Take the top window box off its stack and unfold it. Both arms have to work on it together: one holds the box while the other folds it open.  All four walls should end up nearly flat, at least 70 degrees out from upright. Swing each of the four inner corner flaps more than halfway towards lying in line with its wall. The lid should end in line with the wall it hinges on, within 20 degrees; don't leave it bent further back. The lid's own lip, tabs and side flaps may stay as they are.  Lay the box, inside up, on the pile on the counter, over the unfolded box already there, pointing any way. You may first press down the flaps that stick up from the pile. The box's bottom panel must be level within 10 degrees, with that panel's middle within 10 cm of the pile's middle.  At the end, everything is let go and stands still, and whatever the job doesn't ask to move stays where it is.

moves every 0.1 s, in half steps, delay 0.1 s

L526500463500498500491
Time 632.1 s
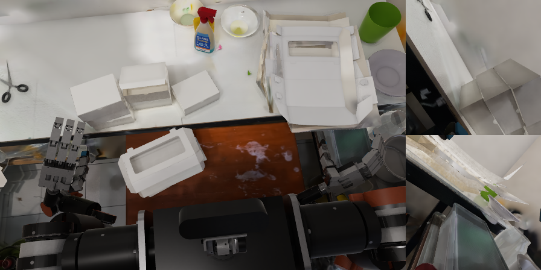C572 R621765328490536593401498490142e633781245 L381766328492540591494409540144e407782259

L554500425502498498491
L561504416502498498495
L559504416500496498494e566504409
L559502416500496498494e563500396
L564506412500500498494
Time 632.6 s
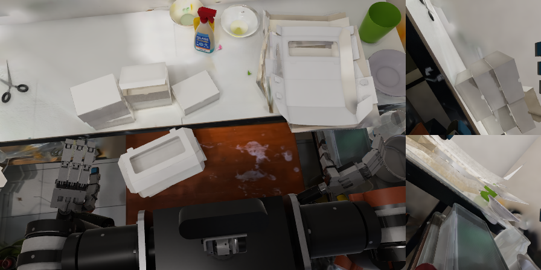C572 R621765328490536593401498490142e633781245 L395766308490539592492408538126e422782244

L559504416500498498492
L559502418500496498494
L565504418500498498494e532458336
L569506419498500496494
L573506437500500496492
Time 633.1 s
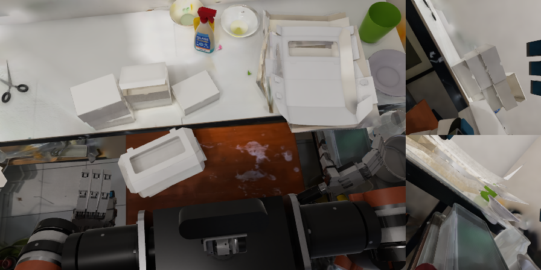C572 R621765328490536593401498490142e633781245 L412766286488537592490407536107e434774213

L575506454500500496492
L584506471500500496486e508446422
L588506487502498496487e504450440
L594508504500500496487
L596508520500498496487
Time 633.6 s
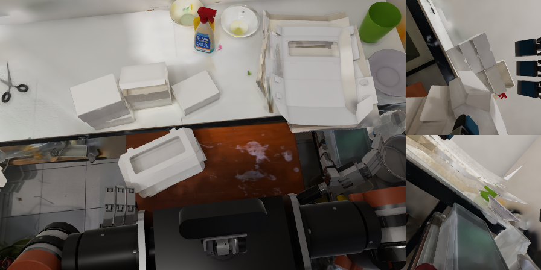C572 R621765328490536593401498490142e633781245 L434768278486535593488407533077e439761193

L593506530502498496490e497488488
L591506532500502498493e492498497
L587504535500502498493
L582504541502500498495
L561502535e488516515
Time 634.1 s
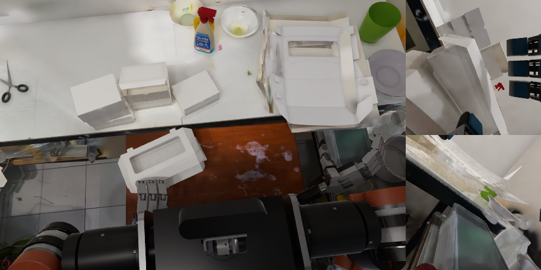C572 R621765328490536593401498490142e633781245 L459770287485534593486406532056e440758193

L542500525e487514509
L521500510
L504498500
hold
hold
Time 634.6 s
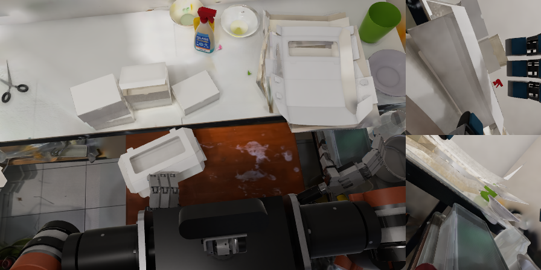C572 R621765328490536593401498490142e633781245 L467770292485534593485406532054e438761196

hold
L490500521
L481498544
L479496550
Re479498468 L477496550e466532516
Re474498461 L485486531500498500493e460524498
R504504498 L497476510500500500493
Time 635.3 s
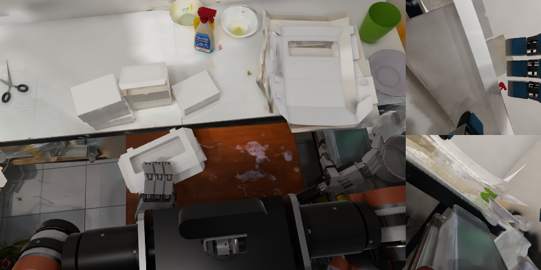C572 R621764328489536593401498489142e631781242 L462770302485534593485407532051e435766199

L497474506
L495474508e475506487
Re481496472 L498486504500500500475e473510491
Re482498476 L502494498502502500475
L500500500500500500507
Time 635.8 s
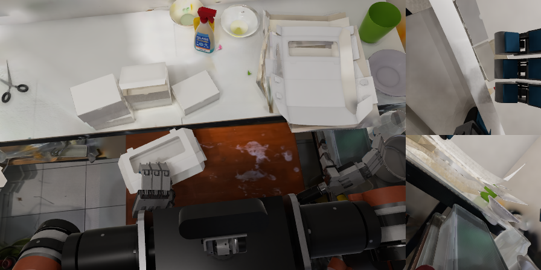C572 R621765328489536593401498489142e629780239 L461764304485534593485407532017e431767197

hold
hold
hold
hold
L500500500500500500479
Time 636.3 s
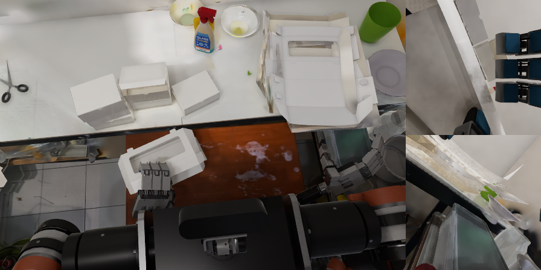C572 R621765328490536593401498490142e628780238 L461764304485534593485406532019e431767197

L500500500500500500479
hold
hold
hold
hold
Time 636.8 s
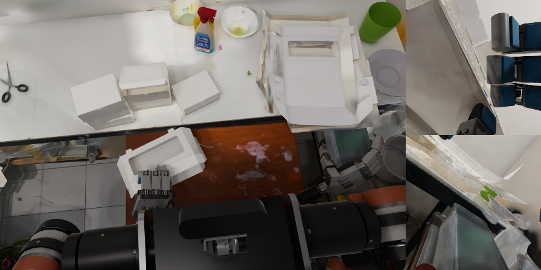C572 R621765328490536593401498490142e628780238 L461764304485534593485406532000e431767197

hold
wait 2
R502490498502498500500 L497478506502498500500
R504480496504496500500 L493456511
R508468497504494500500 L494446519504498500500e483504494
R513458495506492503500 L497442524504496502500e478510500
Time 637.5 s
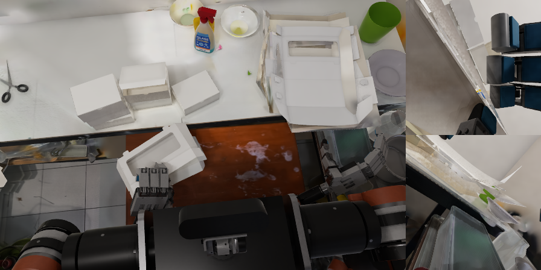C572 R622761328488534593401498487142e630780237 L460758306483533593485406531000e432766197

R517448494510490503491e525490475 L507436529504498502500
R519438494510488501491e531488475 L510436537506496503500
R517436492510488499500 L515436546506498501500
R511436493512486499500 L523436549e494524542
R499442494513486493491 L530438554502504500500e485530549
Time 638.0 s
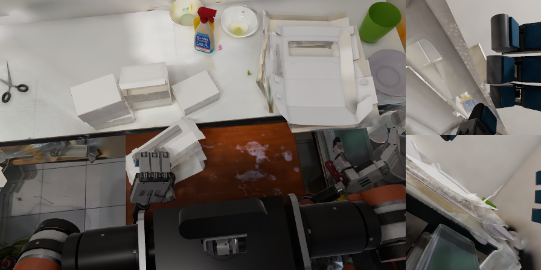C572 R626745326477525594403499476131e639777233 L463741317481530593486405528000e433767202

R487446495511486489491 L540442555500510500500
R472454499512484485494 L540446557496512498500
R462458500512484479495 L542450557492514497500
R450464501513486475492 L540454555488516495500e484524577
R439470502515486471495 L538460554485520494500e473528584
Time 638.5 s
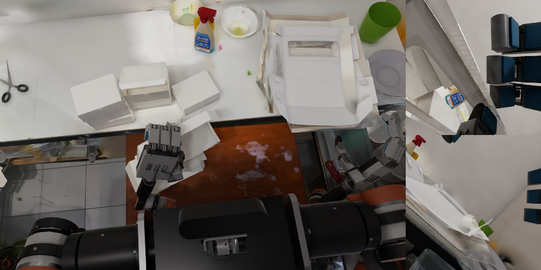C572 R618732325466519592409516463114e648775236 L474728332492536593487407535000e434772218

R437472503513486469496 L539460548484522496500
R438472501513486471495 L531464548483518494500
R436474501513484473494 L527466545481516494500
R435476503511484471494 L524468543476516495500e468506591
R429482502509486473494 L518468540476514497500e459502600
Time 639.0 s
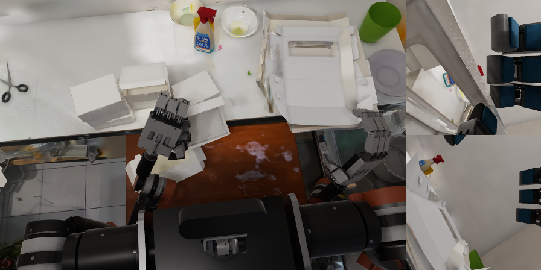C572 R600725326458518589424546454098e653775245 L483719346512555583490417556000e430775240

R423490502507486477495 L518466536478514498500
R417502503500486478493 L514470540474512497500
R413510503498488480492 L512468538474510499500
R407518502494488483493 L510468535474508501500
R399526503490488485493 L510468535474508499500
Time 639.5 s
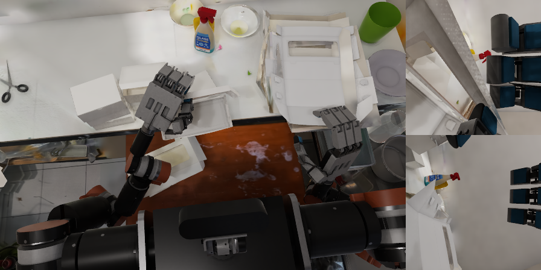C572 R577725327452528583442562446079e651777252 L488712357523575563496436577000e419771268

R397528503490488485492 L507468529480508500500
R399528503490488485494 L505474525482506502500e442434586
R403528502491488487493 L503484512492502501500e454456555
R405526502491488487493 L498492504
R448512500495494491500
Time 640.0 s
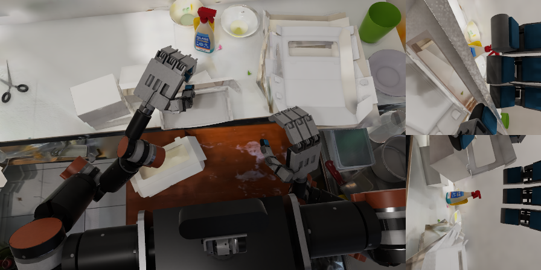C572 R549733328448543574459563434058e639781257 L489707363526584548500450587000e407758288

R490500499
hold
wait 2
R471508507503488490500
R442518514506478479500
R438520515509476475500
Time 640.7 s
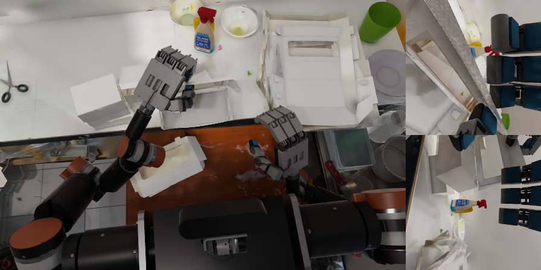C572 R539736329446548569473567431056e636780264 L489707363526584548500450587000e407758289

R436518515509476477500 Le478488514
R434516517502480478500 Le474486515
R434518517496482477500 L498500502
R432518515490486479500
R430516517486492480500
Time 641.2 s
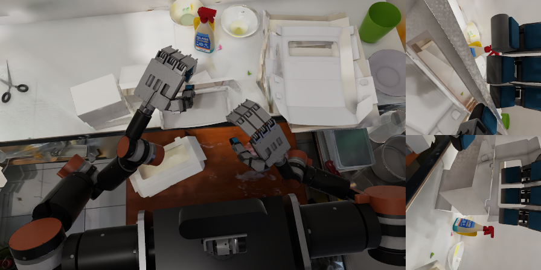C572 R522742333445560558500570428056e635778278 L489707363526584549500450586000e405756290

R430518515480496484500
R434516515477498487500 Le481488512
R442518516481498490500 Le481488512
R448520517483500490500
R458522518488500495500
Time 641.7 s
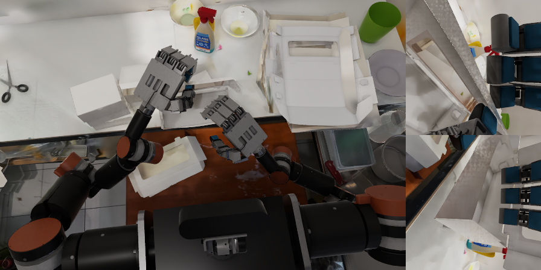C572 R504748338454577544512555417056e620779281 L489707363526584549500450586000e402755291

R466524518492500497500
R474530521496500498495
R480528520500500500495 Le485488508
R488516515500500498481 Le485488510
R497502508500500500485e502492520
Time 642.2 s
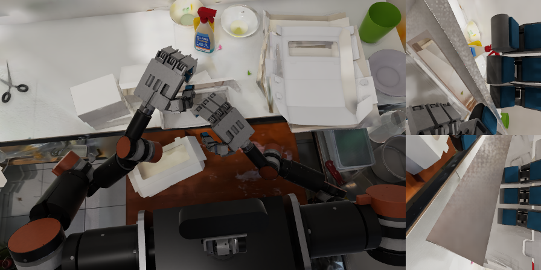C572 R496755344455580540513550414033e613777284 L489707363526584549500450586000e401754292

R499496506500500500487e504492519
R497498506500500500484
R499496506500500500485
R499496506500500500484
R500498504 Le489490507
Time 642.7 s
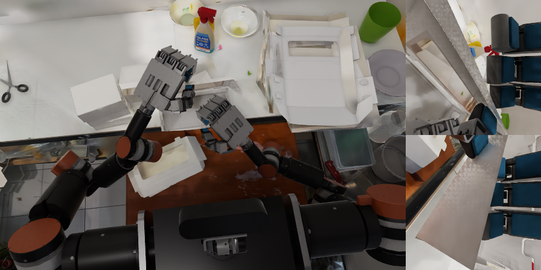C572 R496754345455580540513550414000e613776287 L489707363526584548500450586000e400753292

Le489492507
R501496490508500499500 L497492508
R502492478516498500500 L499484514498502500500
R501492472520498500500e516494516 L500480516498504500500
R501494470524498499500 L498478518
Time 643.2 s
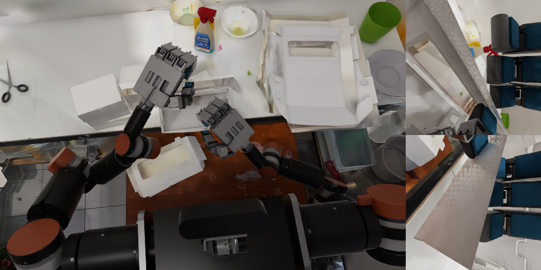C572 R496753342455576547513557419000e614775288 L489705365526584548501450587000e398750295

R502494466526498499500 L498476522500504500500
R502494466528498499500 L499476524500506500500
R500494462530498497500 L499476528500504500500
R502496462530500497500 L499478528500504500500
R502496462532500497500 L501482528498506500500e486460519
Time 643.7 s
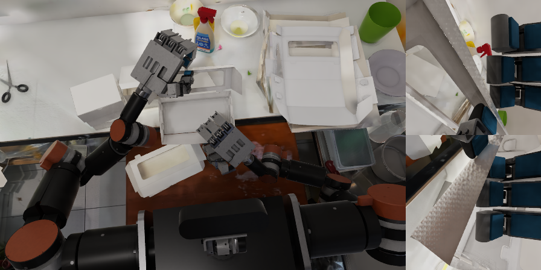C572 R497751332455561565515577438000e618774291 L489699371528584546505451587000e397742300

R500498462535500496500 L503482530498506502500e486458519
R500500464535500496500 L501484532500504502500
R500500464535500494500 L503488528500504500500
R500500466539502496500 L505492529500504502500
R501498468540502498500 L507494529498506500500
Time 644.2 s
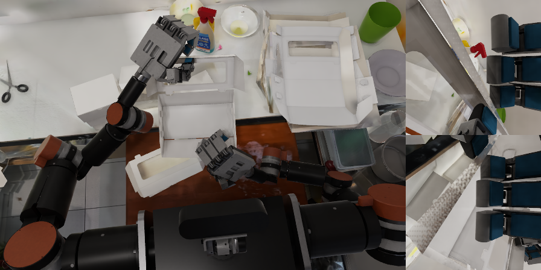C572 R497750322458536583518593468000e618773293 L491695379530585544511451587000e397735303

R499500470542504499500e490480533 L507498527498506500500
R501500472544504501500e486474539 L507502525498506502500e509482507
R499502472544502501500 L508504523
R501500474544504501500 L508506521498504500500
R500500478540504500500 L510508517498506500500
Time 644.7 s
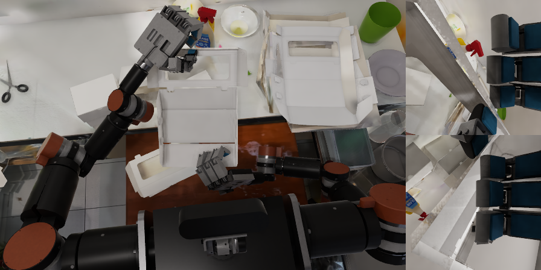C572 R498749313462494592517598514000e615768301 L494696386533585541516453586000e402731304

R500500482540502500500e484468538 L508510517498506502500
R500500482538502498500e483462544 L509512513
R498502482536502498500 L509512511500504502500e524504499
R500500486532502499500 L509514509
R499498488530502499500 L505516511498502502500
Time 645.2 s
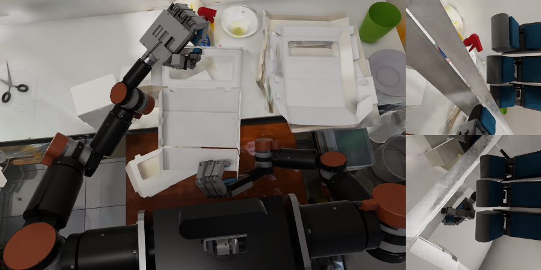C572 R498749309465463586518588544000e612762307 L497698389534586539521453586000e406731304

R501498492526502499500e488466533 L508514505
R501500494522502498500e488462535 L506512505498502502500
R499502494514500498500 L502508502
hold
hold
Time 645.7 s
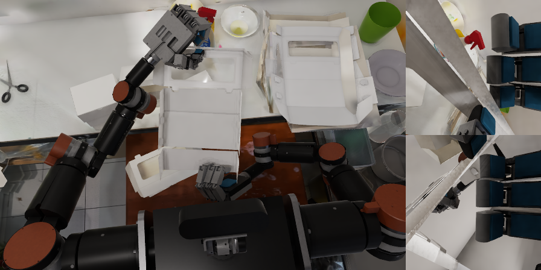C572 R498748307466448578519578560000e610756313 L498701390534586537523454586000e409731304

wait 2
L496496498500500502518
L495492493500500502518
L491484487500500500528
Re491482513 L488478481500500500520
R500498502e488480515 L485476470500502504523
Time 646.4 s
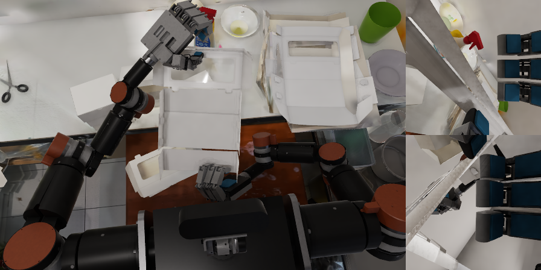C572 R498749307466448578519578560000e610756313 L497698387535586538523453585029e405730305

L484476462499504508517
R498496504498502500500 L479480451501508512521
R495494506498504500500 L476482443502510514515
R493490505498504502500 L475488437504514519517
R493488505498504502500 L473496429504518523513
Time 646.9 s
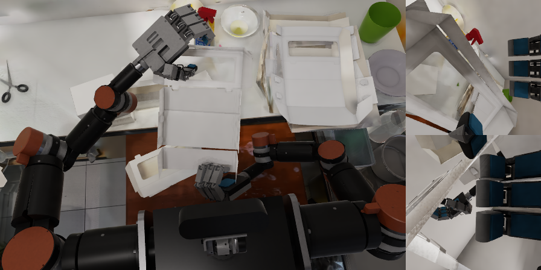C572 R497748308467449579520578559000e609754314 L493693373531588535534455583063e388720306

R493488507498506500500 L470502426505520527518
R491488507496506502500 L464508424505522529514
R491486507496506502500 L466502428505522525517
R491486507498506500500 L468506426505524527513
R491488507498504500500 L467510430503522525517
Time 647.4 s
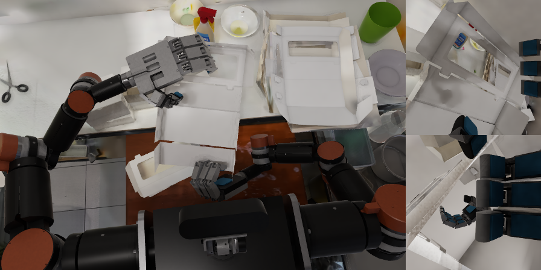C572 R495744310472451582523580556000e608755313 L486694350516592535563463569092e379715306

R489488507496506502500 L469512432502522522513
R489486509496506502500 L473518435501522524517e513498505
R491488507498504500500 L474522439503520525513e519498506
R491488507498506500500 L476526441504520523517
R489486507496506502500 L478532443501522524513
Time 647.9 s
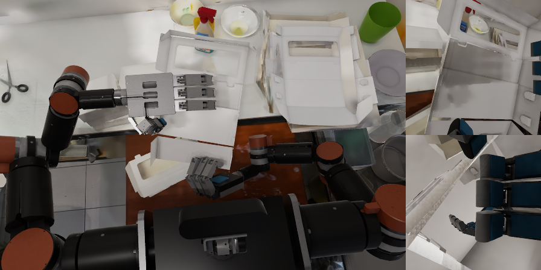C572 R493741312477453585525582552000e607755313 L478699331503593537584478549120e381714307

R489488505496504502500 L478532445501520524516e523498507
R491490505498506500500 L479528448502518520512
R494494503 L487516472501510512505
L494504497
L498502504
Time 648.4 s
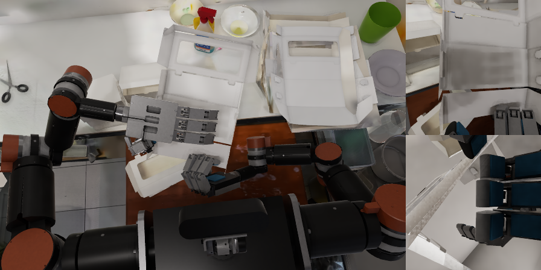C572 R491738314481455587527583549000e606755312 L474705319495591541594490533137e385713307

L498502504496496502500
L498502502496496502500
hold
hold
hold
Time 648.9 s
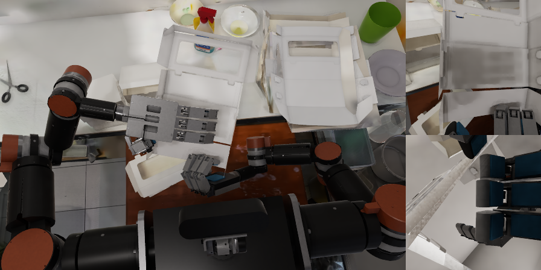C572 R490738314481455587527583549000e606754313 L474705319494592539594491534137e385713308

hold
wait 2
L523518494505508511500
L544536487510516519500
R500500498498502498500 L556530482508514515500
R500498498 L562526483507512513500e587506499
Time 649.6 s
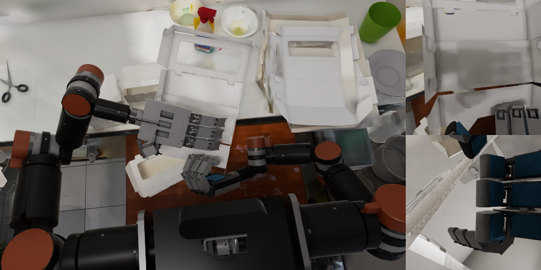C572 R490738313481455587527583549000e606754313 L480710317489589544596499528138e394713308

L562524485505510509500e583512495
R502500500498502498500 L564524485502508504500
Re513512493 L561528491
R500500498498502498500e509512491 L561528494498502498500
L554534500e550532485
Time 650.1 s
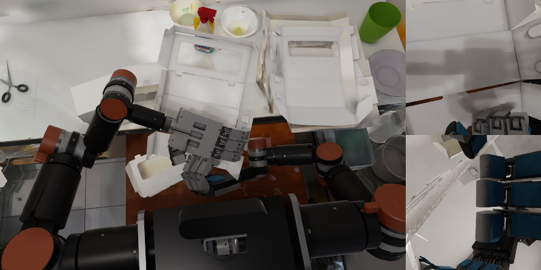C572 R491738313481456588529583548000e607755312 L497717315487587548598503521138e411715307

R500500500498502498500 L550540503e548534483
L491504511495494491500
R500498498 L427468522491488487500
L418466533492482483500
L428474534492480481500
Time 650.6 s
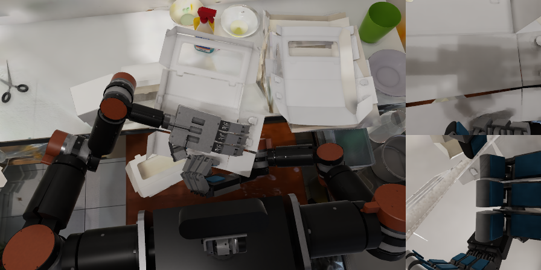C572 R491738313481457588530583547000e607756312 L495718318491590543596497527138e411722306

L444480536492482485500e466532498
L458482540492482485500e482528496
L484486537494484485500
L503496532493488489500
L525496525495492491500
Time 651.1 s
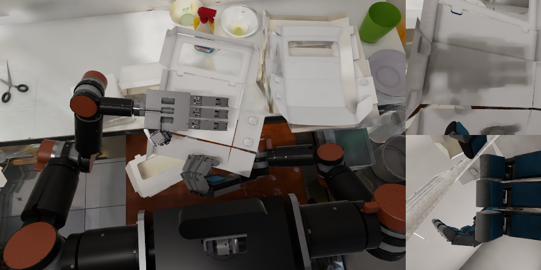C572 R491738313482457588530583547000e608756312 L484713329498594534589485544138e404729306

L542496517498494496500
L553502508
L560506502
L557512498
L553518496
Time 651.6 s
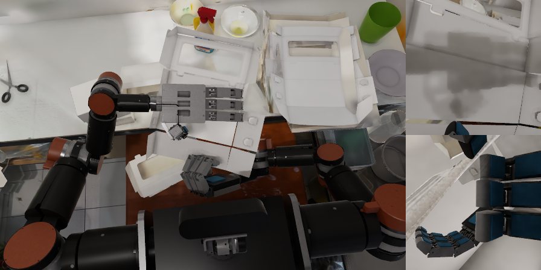C572 R491738313482457588530583547000e608756312 L497714332499594534587484547138e411729305

L547526497
L540528500
L536532504
L532534505
R504500502500502500500 L476500501e469500507
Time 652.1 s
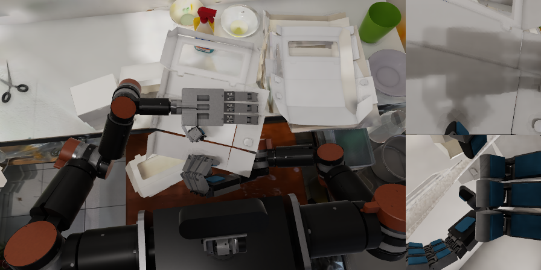C572 R491738313482457588530583547000e608756312 L508721332499594534587484547138e416732303

R506500503 L424468498498498498500e434490519
R506500501500504500500 L419470501500490496500
R508500501 L430480498500486496500
R512502503498504502500 L440492498500484496500
R516500504500506504500 L448498498501480494500
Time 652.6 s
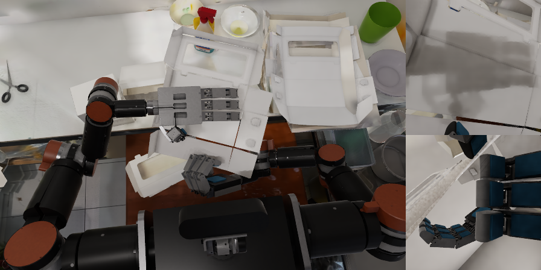C572 R492738313484457589531583546000e609757311 L492716331500595533583482553138e403734304

R516500504500506502500 L454506497501476492500
R513500505500506502500 L456512499501476492500
R516500504500506502500 L451514509501480494500
R516500504500506502500 L446514516501484494500
R515500506500506502500 L441512524500490496500
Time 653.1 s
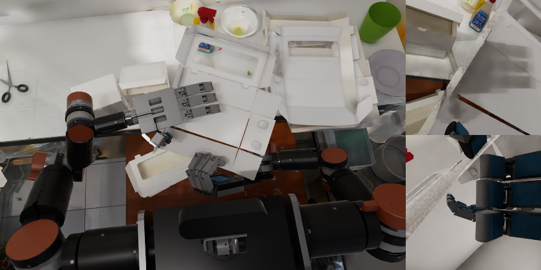C572 R497737314491457590532584544000e612760309 L479718332499594533569477569138e390742301

R514500503500506502500 L438510532500494498500
R514500503500506502500 L435504539500500500500
R516500504500506502500 L433502545500504502500
R516502504500506502500 L437496546498506502500
R515502506500506502500 L443490546498506502500
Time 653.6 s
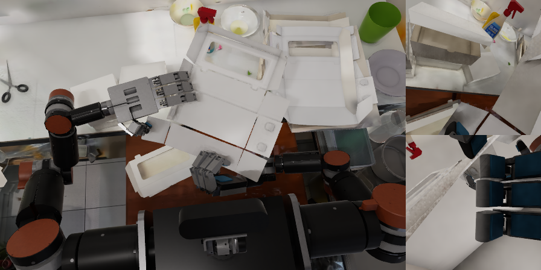C572 R501737315497456590533585542000e615762307 L461719342499594533568476569138e381743298

R515500506500506502500 L455492545500504502500
R516500504500506502500 L465496543500506502500
R516500504500506502500 L477506542500506502500
R513500505500506502500 L488512541500506500500
R513500505500506502500 L498520540498506502500
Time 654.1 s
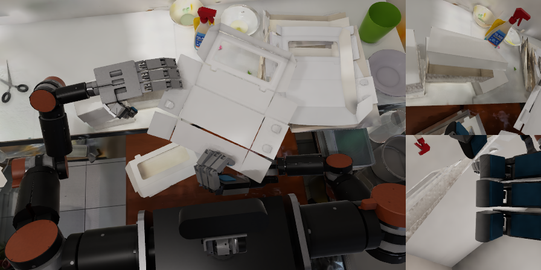C572 R505737317503456590534585540000e618765305 L451719355499594534572477565139e380737301

R516500504500506502500 L506524541498506502500
R515500506500506502500 L512528539500506502500
R515500506500506502500 L514530538500506502500
R516498504500508502500 L495484530500506502500
R515500506500506502500 L476438522498506502500e515424526
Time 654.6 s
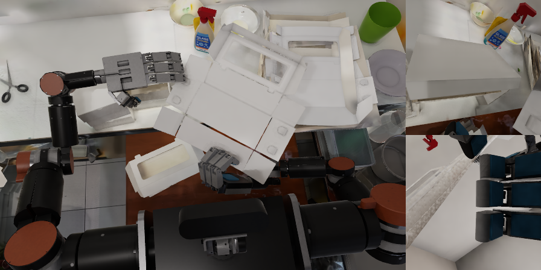C572 R509737318510456589535586538000e620766303 L452725366499594533577479561139e385731305

R513500505498504502500 L474428521500506500500e518418524
R512500503500506502500 L480436518
R506500503 L489464509
L498490502
hold
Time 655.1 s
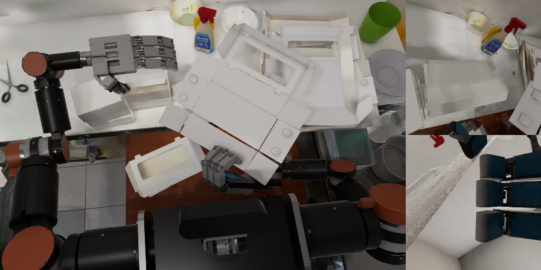C572 R512737319514457589535586537000e622768301 L447712370500594533579480558139e387715309

hold
R528492517494502503500
R557484534489506505500
R568482541489508505500
R572482544489508505500
R573482546489510505500
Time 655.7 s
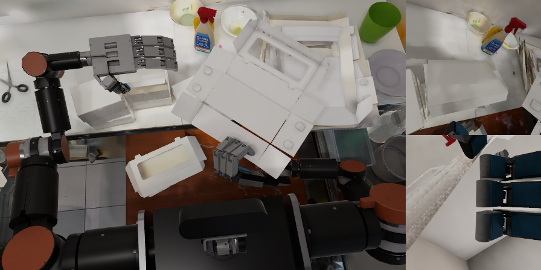C572 R524733326520464591533590529000e632767300 L447712370500594533579480558139e387715309

R575480546489510507500
R577482549487508507500
R579484549487508505500
R581484547489508505500
R581484547489508507500
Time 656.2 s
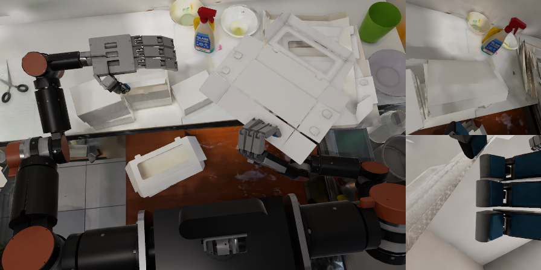C572 R545728339529476593529594515000e648764298 L447712370500594533579480558139e387715309

R579488549487508507500
R579490549485508506500
R576492544487508507500e547486473
R570496542487508509500e539490472
R564500539485506510500
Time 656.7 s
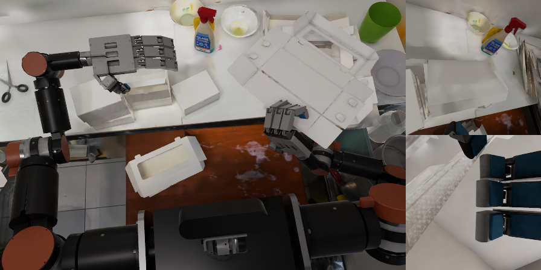C572 R567726352537491593523597501000e662759293 L447712370500594533579480558139e387715309

R556504536485504510500
R547512531487504511500
R539516526489504513500
R531518526489504513500
R526522523491502511500
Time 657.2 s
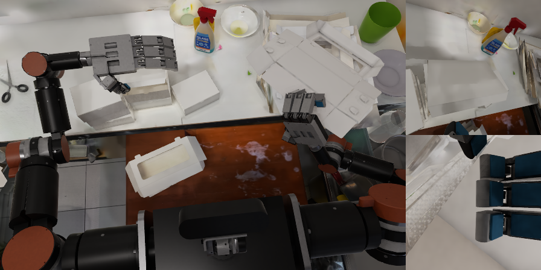C572 R580728361540508591511598487000e668757289 L447712370500594533579480558139e387715309

R520526518495502512500
R514528516497502512500e487518491
R509528513497500510500
R509528511497502510500
R505522509499500508500
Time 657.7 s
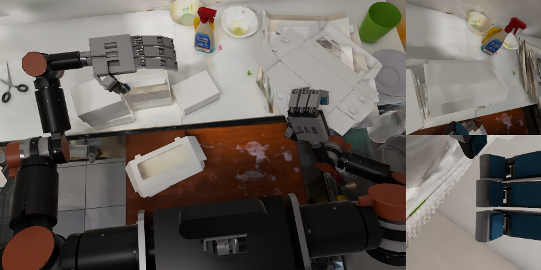C572 R585735366540517590500598482000e666760288 L447712370500594533579480558139e387715309

R503518506499500506500
R502510502
hold
hold
hold
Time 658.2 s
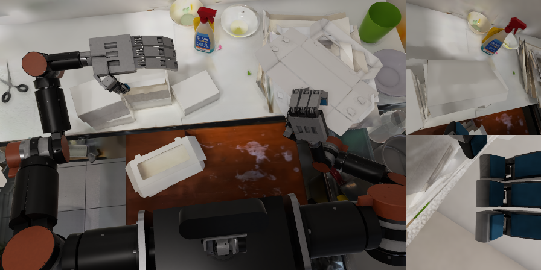C572 R586738367540519590496598481000e664761287 L447712370500594533579480558139e387715309

R500502500498500500522
R500504502496500502522
R502508502489500505526
R502514502485500506516
R502518504481500508513
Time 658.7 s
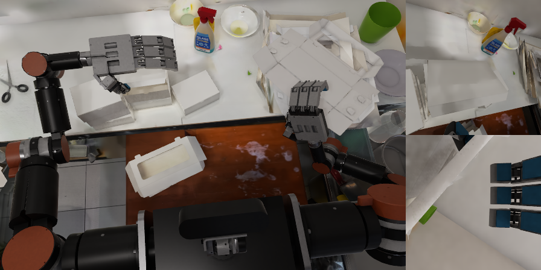C572 R586740368539525589494597476030e664762286 L447712370500594533579480558139e387715309

R502520504475500511508
R502524504472500513508
R502526504470500513506
R502524500472498513507
R502522498472498513505
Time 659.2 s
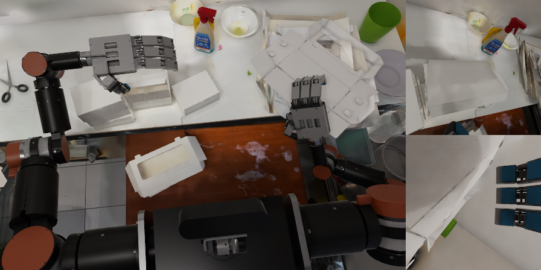C572 R586746369535550579483587453044e663764282 L447712370500594533579480558139e387715309

R499518490477498512505
R496512481483496512500
R495508473489494511500
R492502463495494510500e502510466
R489498453504494504500e504510464
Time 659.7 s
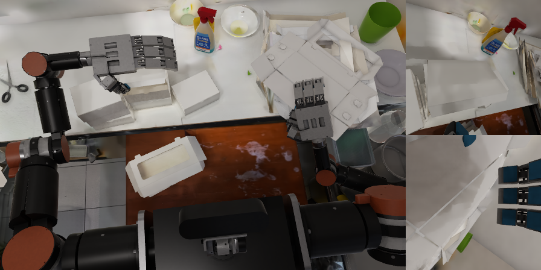C572 R585749363525566571476575438049e664766277 L447712370500594533579480558139e387715309

R488496446510492503500
R486496444512492499500
R486494444514494498500
R485494448517494494500
R485496452517494490500
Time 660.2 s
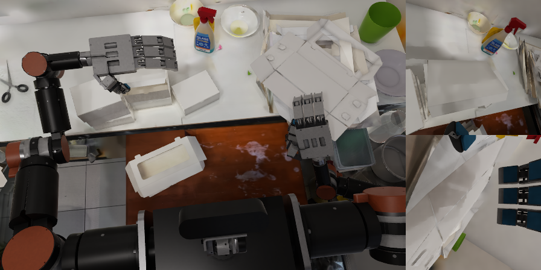C572 R582747349521557580480582446049e666767271 L447712370500594533579480558139e387715309

R491500475509496495500e500504482
R498502496e498506486
hold
hold
hold
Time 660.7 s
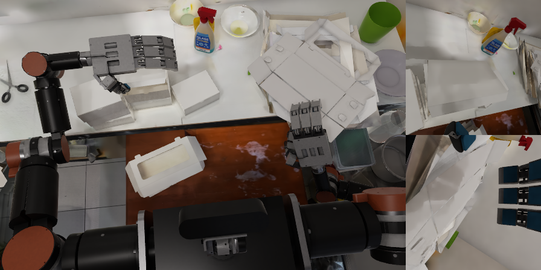C572 R580747344520552583484586451050e666767268 L447712370500594533579480558139e387715309

hold
hold
hold
hold
hold
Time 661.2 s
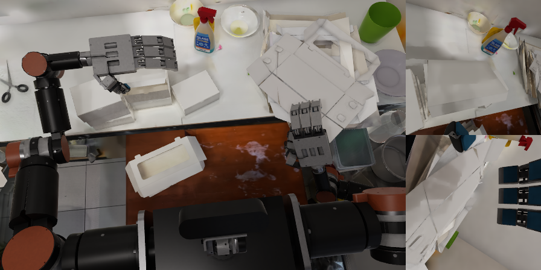C572 R580747344520552583484586451050e666767268 L447712370500594533579480558139e387715309

hold
hold
hold
hold
hold
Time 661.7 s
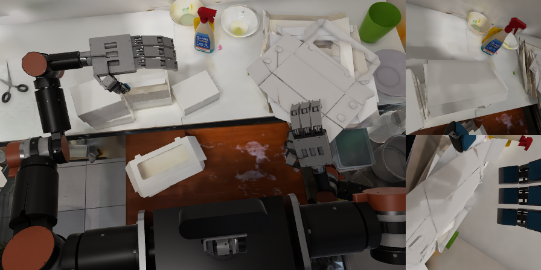C572 R580747344520552583484586451050e666767268 L447712370500594533579480558139e387715309

done
